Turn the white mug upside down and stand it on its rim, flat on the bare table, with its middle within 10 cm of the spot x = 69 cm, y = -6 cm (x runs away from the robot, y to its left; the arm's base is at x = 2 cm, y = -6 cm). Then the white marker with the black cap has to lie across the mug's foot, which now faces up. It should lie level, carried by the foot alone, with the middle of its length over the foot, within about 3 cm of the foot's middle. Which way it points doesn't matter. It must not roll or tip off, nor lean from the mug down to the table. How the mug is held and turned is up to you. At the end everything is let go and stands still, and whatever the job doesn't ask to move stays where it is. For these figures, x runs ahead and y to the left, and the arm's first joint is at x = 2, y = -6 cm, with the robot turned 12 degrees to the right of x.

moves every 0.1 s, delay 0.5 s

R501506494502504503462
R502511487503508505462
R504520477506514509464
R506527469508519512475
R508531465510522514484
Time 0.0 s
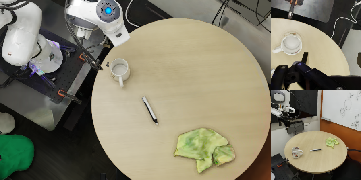C578 R473782367495597524525478594088e360690369

R510532465511523515494
R514531466511523515500
R516531467511523515500
R516531467511524515500
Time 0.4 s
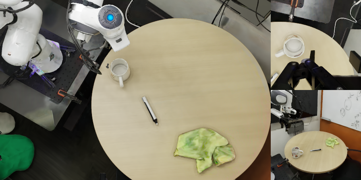C578 R472785363492596526533478592062e364689368

R516531467511524515500
R515531466511524515500
R515531466511523516500
R515531467511523516500
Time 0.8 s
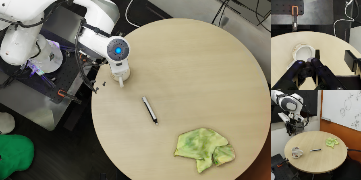C578 R471794354486592536552475582051e375686365

R514531468511523516500
R514531468512523516500
R513531468512523517500
R513531470512523516500
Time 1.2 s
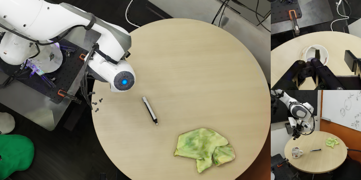C578 R473805342484585550574477563051e392686356

R512529473512521515500
R511522479510516512500
R511518483508514510500
R511513486507512509500
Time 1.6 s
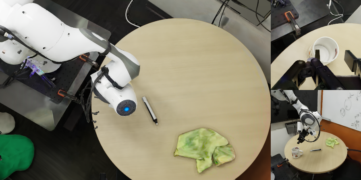C578 R475815333485578561589484543051e407689347

R510510489507511508500
R508505492506508506500
R507504493505506504500
R506503495504505503500
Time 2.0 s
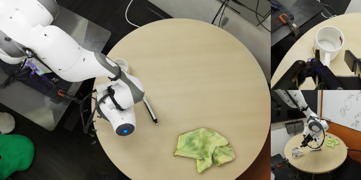C578 R476825325488571570597492524051e419695337

R506503496503504503500
R506503496503504503500
R506504495503504502500
R505503496503504502500
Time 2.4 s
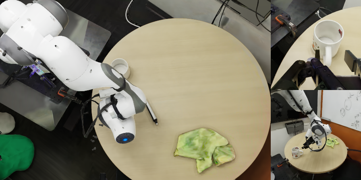C578 R477830322490567573599497516051e424699333

R505503496502503501500
R505500497502503501500
R505499497502502501500
R505498497502502501500
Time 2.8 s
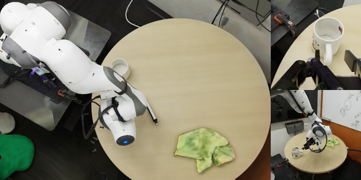C578 R477832321490566574599499514051e426701331

R505497498502502501500
R505497498502502501500
R504496498502502501500
R503496499502502501500
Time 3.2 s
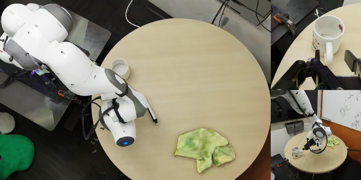C578 R477834321490566575599499513051e427702330

R502497499
hold
hold
hold
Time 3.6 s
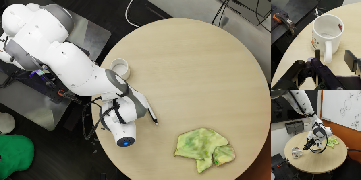C578 R478834320491566575599499513051e428702330

hold
hold
R500510506
R500520512
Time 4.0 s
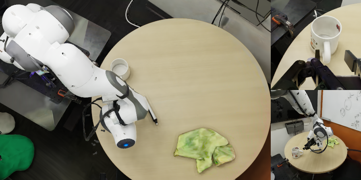C578 R479833320491564576599500511051e428703329

R499532519
R498540523
R497542523498499498500
R497539520497498498500
R497533516497498497500
R497527513497498497500
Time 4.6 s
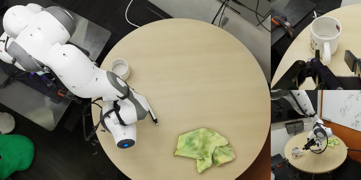C578 R479835321492563577599501510051e429704329

R498522510497498497500
R498516507497499497500
R498514506496499497500
R498513506496499497500
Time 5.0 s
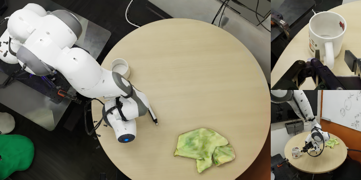C578 R478845328491562578599502510051e433708327

R498514506496498497500
R497514507497498497500
R497514506497498497500
R497513505497498497500
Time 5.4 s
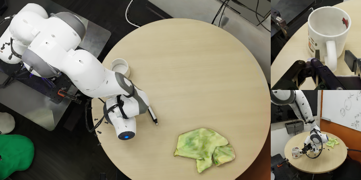C578 R478850330491562578600502510051e436710327

R498512505497498497500
R498510504497498497500
R498508503496498497500
R498507502496498498500
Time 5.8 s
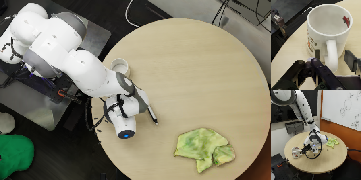C578 R478852331491562578600502510051e437711327

R498506502496498498500
R498506502497498498500
R498506502497498498500
R498504502497498498500
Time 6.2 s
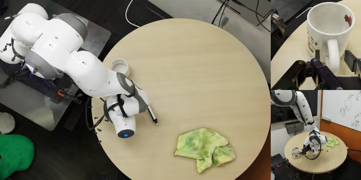C578 R478854332491562578600502510051e437712326

R498502502
hold
R499498500
R500497500
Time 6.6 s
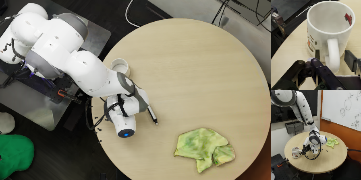C578 R478854332491563577599501510051e438712326

R500496499
R500496499
R500497500
hold
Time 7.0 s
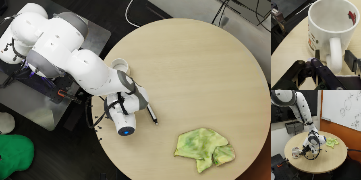C578 R477856333491564576599501512051e438712327

hold
hold
hold
hold
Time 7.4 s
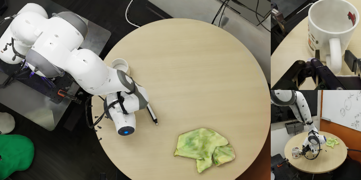C578 R478855333491565576599500512051e438711327

hold
R500501499500501500460
R500501499500501500460
R500500499500501500460
R500500499500500500463
R500500500500500500473
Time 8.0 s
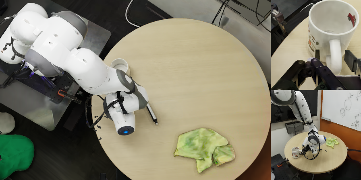C578 R477855333491565576599500512051e437711328

R501500500500500500482
R500495501496500499483
R500491503491500499483
R500483504483500498483
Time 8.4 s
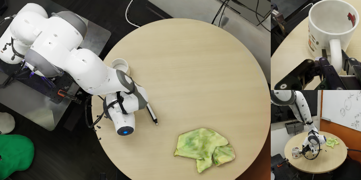C578 R477855333492565576599500511023e437711327

R501477505476500497490
R506472504472500497490
R508469503470499497490
R514468500470499497490
R519468498471499497490
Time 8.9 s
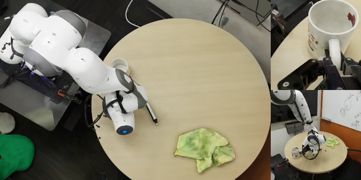C578 R477855333492567574599499511018e436709329

R527468495472500497490
R533468494473500497490
R526475496481500498490
R529478495483500498490
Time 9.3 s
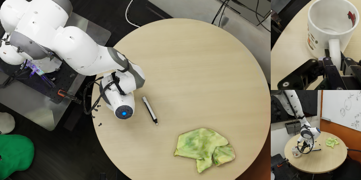C578 R481849333495584554599499510018e428699340

R532480491482501498490
R530483490483501499490
R537483490482500499490
R543483489480500498490
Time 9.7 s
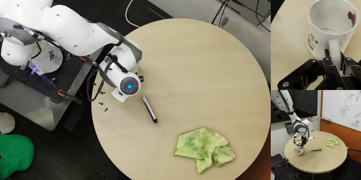C578 R488843331497595531599499511018e420693348

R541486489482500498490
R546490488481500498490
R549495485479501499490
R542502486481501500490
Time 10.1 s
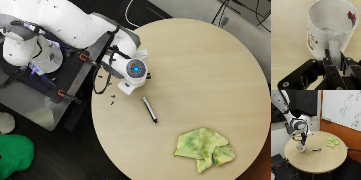C578 R497838329500599511600499510018e418692351

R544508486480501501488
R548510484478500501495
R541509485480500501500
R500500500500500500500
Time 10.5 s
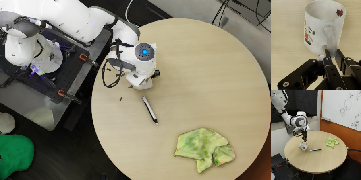C578 R508832327503600493600498509015e420692354

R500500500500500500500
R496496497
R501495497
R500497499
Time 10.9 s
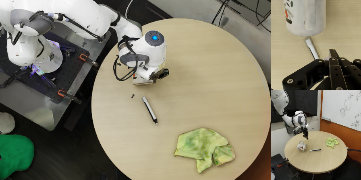C578 R519831325505597476600497508000e426695356

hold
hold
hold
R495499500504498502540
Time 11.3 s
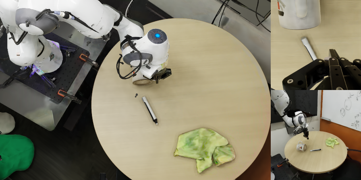C578 R521832325506597475600496507000e428696357

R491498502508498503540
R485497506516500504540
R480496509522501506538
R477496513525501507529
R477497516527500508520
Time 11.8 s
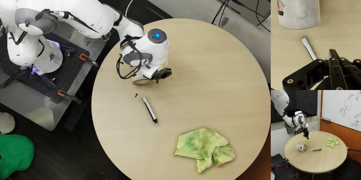C578 R521832325506597475600496507002e427696357

R479499521528500508511
R482501524528500508500
R488503525528500507500
R492505526529500507500
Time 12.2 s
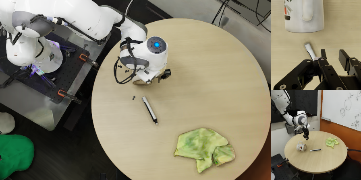C578 R518832326504599486600497506031e426695355

R496509526529500507500
R500513525530501507500
R503517524530501507500
R505518523530501507500
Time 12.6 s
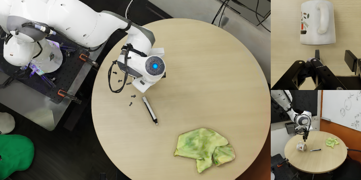C578 R510832330497599515600503505051e424695351

R507518520527501506500
R509516518525501505500
R510511513518500504500
R510509512512500502500
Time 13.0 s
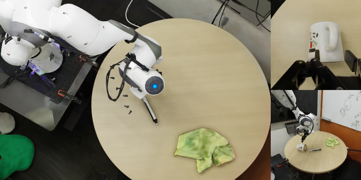C578 R505833337491591541600507505051e427697346

R510507512508500501500
R509506513506500501500
R507505513505500501500
R507506512505500501500
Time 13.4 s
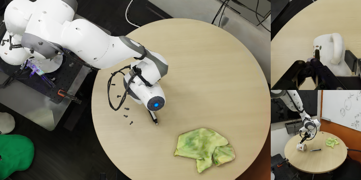C578 R503838341487578561599511506051e434703340

R507507510505501500500
R507507509504501500500
R507506507504501500500
R507505506503501500500
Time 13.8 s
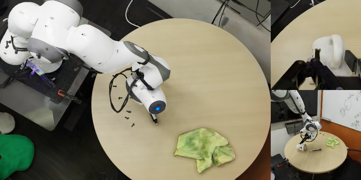C578 R504841343486575565599512507051e437706338

R508504505503501500500
R508503505503501500500
R508503505503501500500
R508503505503501500500
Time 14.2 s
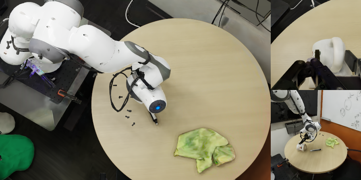C578 R504841345486574565599512508051e438706338

R507503504
R505502503
R503501501
hold
R499498500
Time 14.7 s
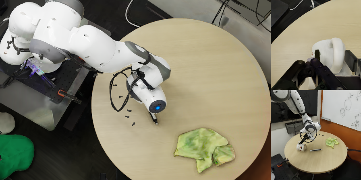C578 R504842345486574566599513507051e438707338

R499497500
R498498500
R498498499
R498499499
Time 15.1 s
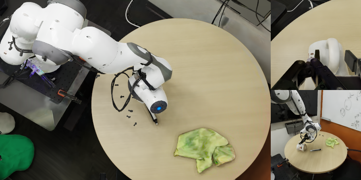C578 R506843346486573567599512507051e440708337

R498499499
R498499499
R498499499
R498499500
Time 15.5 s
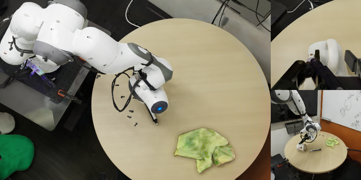C578 R506843347486572568599512507051e440709337

R498499500
R498499500
R498499500500500500460
R498499500500500500460
R499498501500500500460
R499498501500500500462
R499498501500500500472
R499499501500500500482
R501491499496499499483
R504482498492499498483
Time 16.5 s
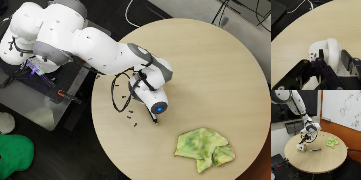C578 R506843346486572568599513507034e440709337

R510477494484498496490
R516474491477497495490
R522477488472497495490
R527482487471497494490
R532490483471498494490
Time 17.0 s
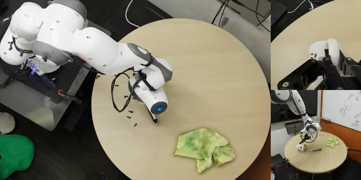C578 R506842346486572568599512507018e439708338

R536496479471499493490
R540503475471499493490
R545506474471499492490
R548510474472499492490
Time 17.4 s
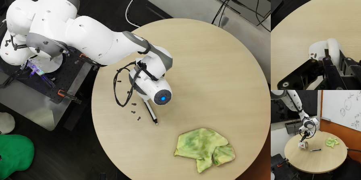C578 R510837344487582556599509509018e436704342

R552515475472500492490
R544514481479500494490
R545519482479500494490
R548522480477500494490
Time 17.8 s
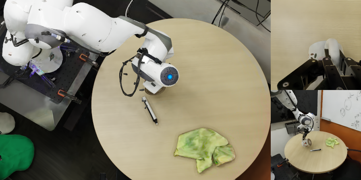C578 R518835339491594532599506509018e434701348

R551525479473499494490
R552527482471499494490
R549528487471499494490
R546528490471498494490
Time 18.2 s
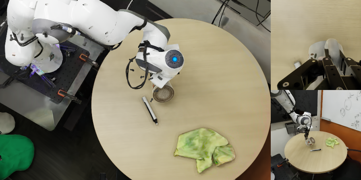C578 R528838333496600506600503509018e438703354

R538520493478498495490
R533518496478498495490
R528518497479497495490
R524516497481497495490
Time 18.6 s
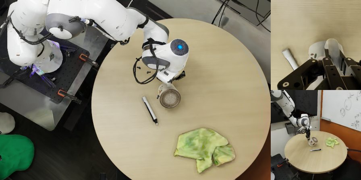C578 R536845327498598483600503508018e446710360

R522515501483497495490
R521514503485497495490
R519513503487496496490
R518512503488496496490
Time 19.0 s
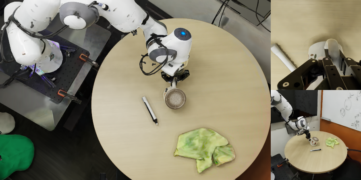C578 R542850326499593464600503507018e452717369

R517512503489496496490
R516512504489496497490
R516510504490496497490
R515509504492496497490
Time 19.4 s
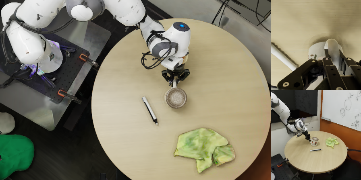C578 R543854325500587450600503506018e454723378

R515507504493496498490
R514506504495497498490
R514505503496497498490
R513504503496497499490
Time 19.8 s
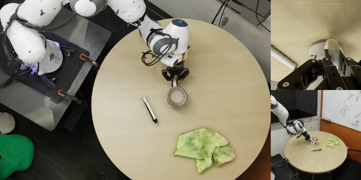C578 R544856326501582443600503506018e455728383

R513504503497496499490
R512504504497497499490
R511503504497497499490
R508502503498498499490
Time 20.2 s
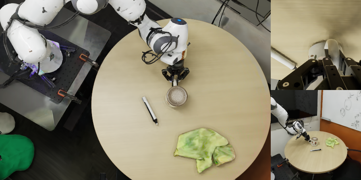C578 R544857326502579439600502506018e456730386

R505501502
hold
hold
hold
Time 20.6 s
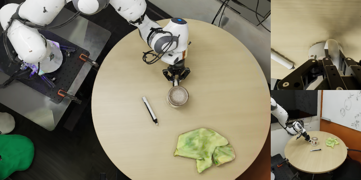C578 R546858326504578438600502508018e456732387

hold
hold
hold
hold
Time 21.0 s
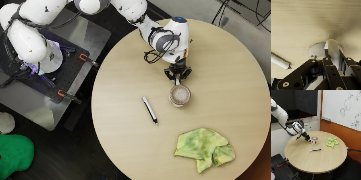C578 R548859327505577437600501509018e457733388

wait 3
R498498500500500500529
R498496500500500500529
R498496500500500500528
R498498502501500500519
R497487507501500500510
R496475510
R492454512504498501500
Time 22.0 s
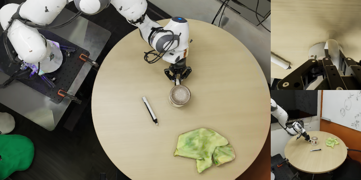C578 R548858327505577436600501509023e457733387

R486439512507497503500
R477430507511495505500
R469427502515493506500
R458434491518491507500
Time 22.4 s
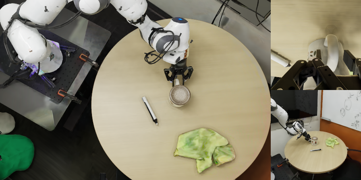C578 R549856325506577436600500509047e456732387

R451443483521489508500
R448461478522489508500
R450476479523489507500
R458489486522490505500
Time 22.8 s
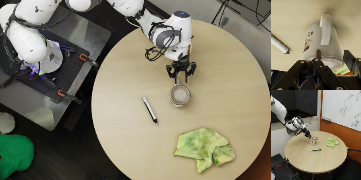C578 R549840326508579439599500512047e450721384

R464501488521489504500
R468509487520489503500
R472514487519490502500
R475520485518490502500
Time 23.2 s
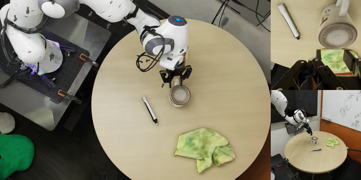C578 R539823316506588452598504520047e438704372

R478525484517491501500
R480529484517491501500
R484535486515492500500
R488542487513492500500
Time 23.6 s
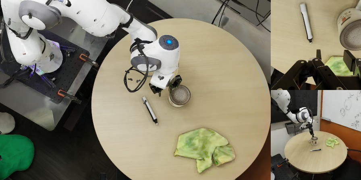C578 R528821309504594467596506528047e431698361

R492545489511493500500
R498536494508495500500
R503533497505497499500
R508529499504498498500
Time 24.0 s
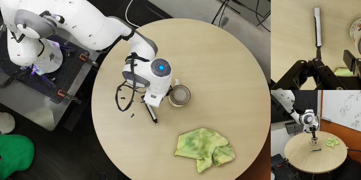C578 R518828300501599485593504538047e430698353

R510528500503499498500
R509527499503499498500
R509521499503499498500
R509519499502499497500
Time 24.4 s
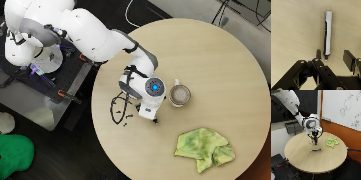C578 R512838296499600495590503543047e434701348

R510516500502500497500
R510516501501500497500
R510516501501500497500
R509517501501500497500
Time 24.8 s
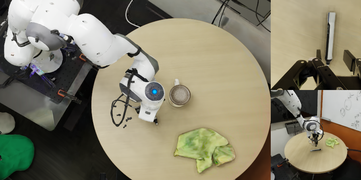C578 R511845295499600497589502545047e437704346

R509514501502500497500
R509513501502501498500
R509511501502501498500
R509510501
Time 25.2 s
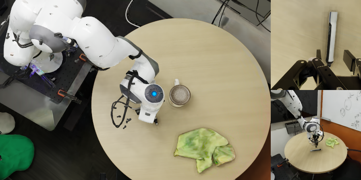C578 R511847295499600498589502545047e439705345

R509509502501500497500
R509508502501500497500
R509507502501500497500
R508507502502500497500
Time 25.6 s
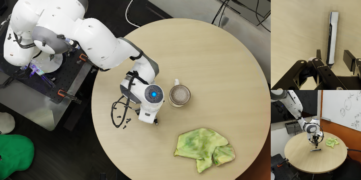C578 R511850295499600498589502545047e440707345

R508506502502501498500
R506506501
R505504500
R503503500
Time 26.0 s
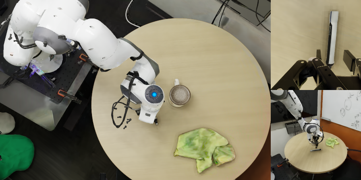C578 R512851295499600498589502545047e441707345

hold
hold
hold
hold
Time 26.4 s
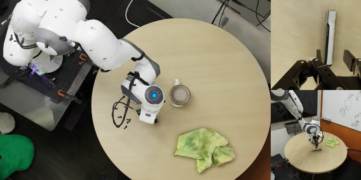C578 R513852295500600499589500545047e442708344

hold
hold
hold
hold
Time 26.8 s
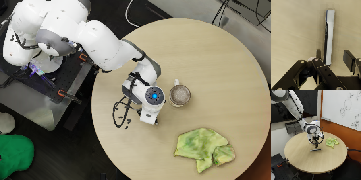C578 R514853295501600499590500545047e443709344

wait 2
R500509500
R500519500
R500519500
R501524499
R502525498
R504524498
R504522497
R504516497
R504514498
R504512498
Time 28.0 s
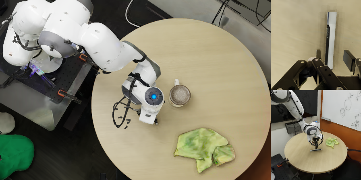C578 R513857295500600500590500544047e445711343

R504512498
R504513498
R504512498
R504511498
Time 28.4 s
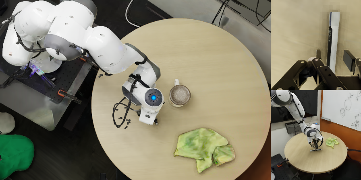C578 R513862295500600500590500544047e447714342

R503509498
R503507499
R503505499
R503504499
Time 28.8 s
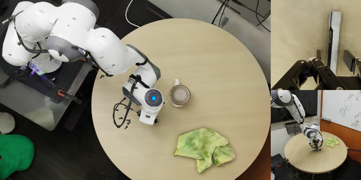C578 R513865295500600500590500544047e448715341

R503504499
R503504498
R503504499
R502503499
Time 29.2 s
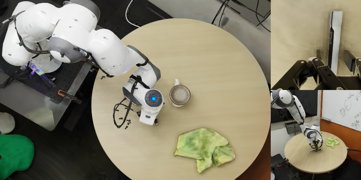C578 R513866295500600500590500544047e449717341

R501502499
hold
hold
hold
hold
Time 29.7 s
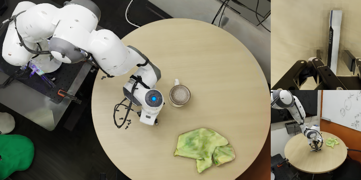C578 R514867295501600500590500544047e450717341

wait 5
R500499501500500500460
R500499501500500500460
R499498501500500500460
R499498500500500500467
R499498500500500500477
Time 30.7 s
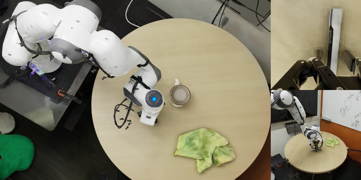C578 R514868295501600499590500545047e450718341

R499498500500500500482
R499489500500500500482
R500480500500500500482
R500462501
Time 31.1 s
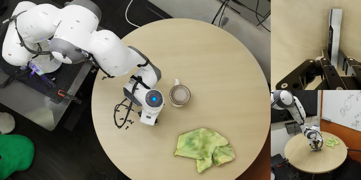C578 R514868295501600499590500545022e450718341

R499447502
R498431506
R498421509
R503419514500501503490
R507420517500501503490
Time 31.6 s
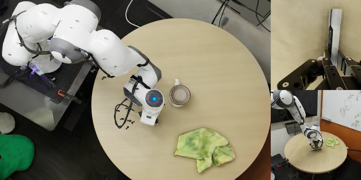C578 R515866294502600499590499545019e449716341

R514437520499501504490
R520454520499502504490
R526468518498502504490
R518484510498502505490
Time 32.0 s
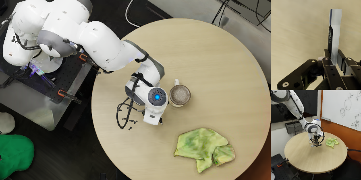C578 R520848294504600500589497545019e442709344

R522497509498502505490
R527507510497502505490
R534514512497502505490
R528515510497502505490
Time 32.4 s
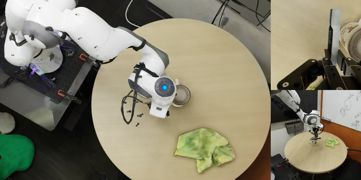C578 R526829301505600501589495546019e435701348

R526518508498502505490
R522518506498502505490
R520517505498502505490
R518515505498502504490
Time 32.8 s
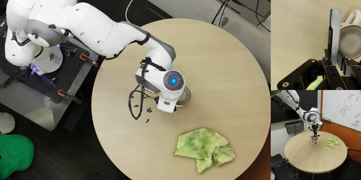C578 R534825305506600501589494546019e437702349

R513512503499502504490
R511510503499502504490
R509509502499502504490
R508509503499502503490
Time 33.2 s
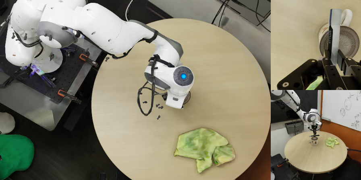C578 R541829309505600500589496546019e443707350

R508509504499502503490
R508510504499503503490
R507508503499503503490
R506508502499503503490
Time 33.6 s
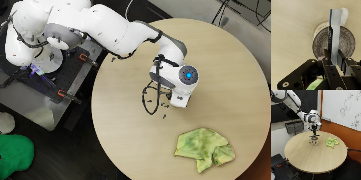C578 R545832310504600500589497546019e446711350

R505507502499502503490
R503506502499502503490
R502505502499502503490
R501504502499502503490
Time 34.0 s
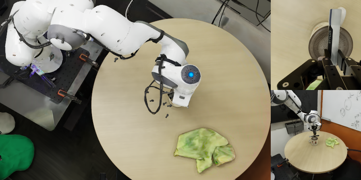C578 R547834311504600500589497546019e448713350

R501503501499502503490
R501503501499503503490
R501502501499502503490
R500502499
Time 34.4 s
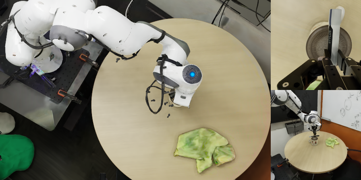C578 R548836311504600500589497546019e449714350

R499501497
R498500496
R498499496
R498499498
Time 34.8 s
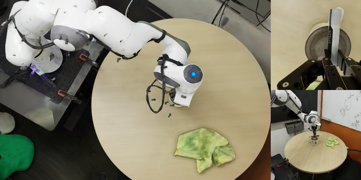C578 R549836311503600500589497545019e449714350

hold
hold
hold
hold
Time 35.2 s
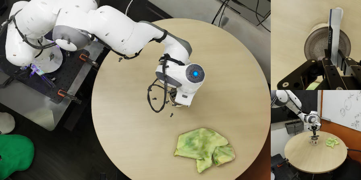C578 R549837312501600499590499544019e450716351

hold
hold
R499503500
R499505499
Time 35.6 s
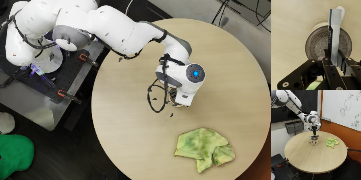C578 R549837311501600499590500544019e451716351

R499508499
R499511498
R500511498
R501510498
R502508498
R503506498
R504504498
R504503498
R504503498
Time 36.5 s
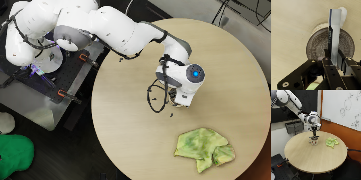C578 R548839311499600499590501545019e451716351

R504503498
R504503498
R502502499
hold
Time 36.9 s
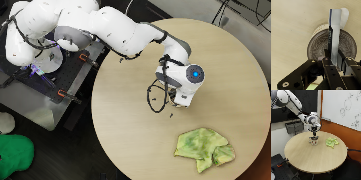C578 R548840311499600499590502545019e452717351

R501500502
R501500503
R501500503
R500499502
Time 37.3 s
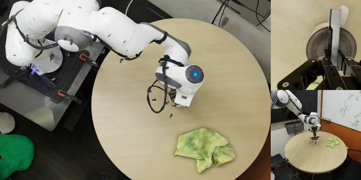C578 R548840311500600498590501544019e452717351

hold
hold
R500498501501500500528
R500496501501500500528
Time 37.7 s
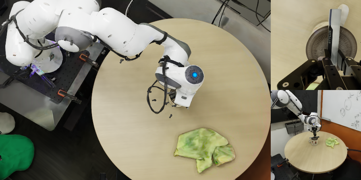C578 R549840310500600498590501544019e452717351

R500496501501500500527
R500496500500500500519
R499497501500499500509
R499497501
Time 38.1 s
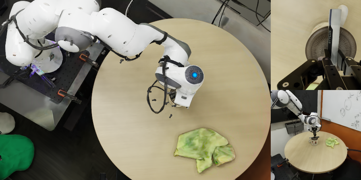C578 R549841310501600498590500544019e452717350

R499484501
R499471501
R498455501
R495444501
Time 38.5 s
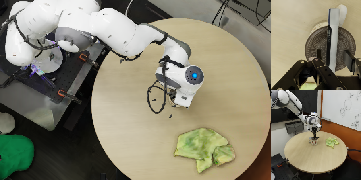C578 R549840310501600499590500544047e452717350

R492445500
R490450499499500503500
R489468497498500504500
R488483497498500505500
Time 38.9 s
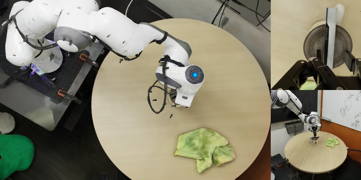C578 R550837311503600499590498544046e451716350

R489495497498500505500
R490500497497500505500
R491501496497500505500
R491501496497500504500
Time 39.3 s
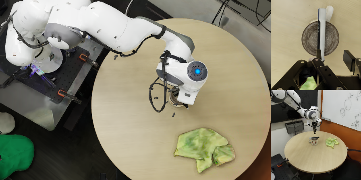C578 R552823311505600501589495544046e446711351

R494500497498501503500
R496499498498501502500
hold
hold
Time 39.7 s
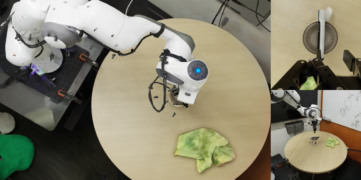C578 R551819312505600502589495545046e444709351

hold
hold
hold
hold
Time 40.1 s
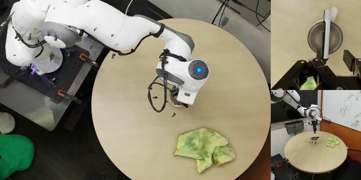C578 R549819311502600500589499545046e444709351

hold
hold
hold
hold
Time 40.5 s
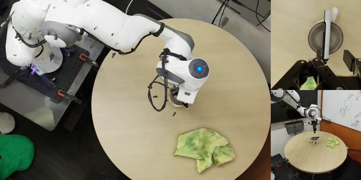C578 R549819311501600499589500545046e444709351

hold
hold
hold
hold
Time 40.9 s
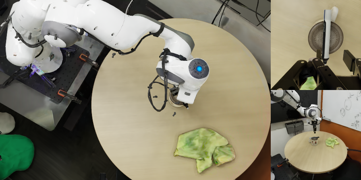C578 R549819311501600499590500545046e444709351

hold
hold
hold
hold
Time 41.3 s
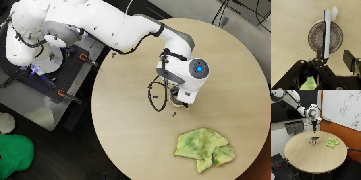C578 R549819311501600499590500545046e444709351

hold
hold
hold
hold
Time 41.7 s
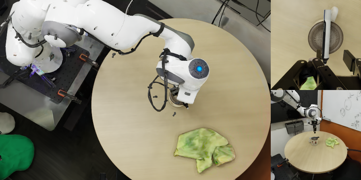C578 R549819311501600499590500545046e444709351

done
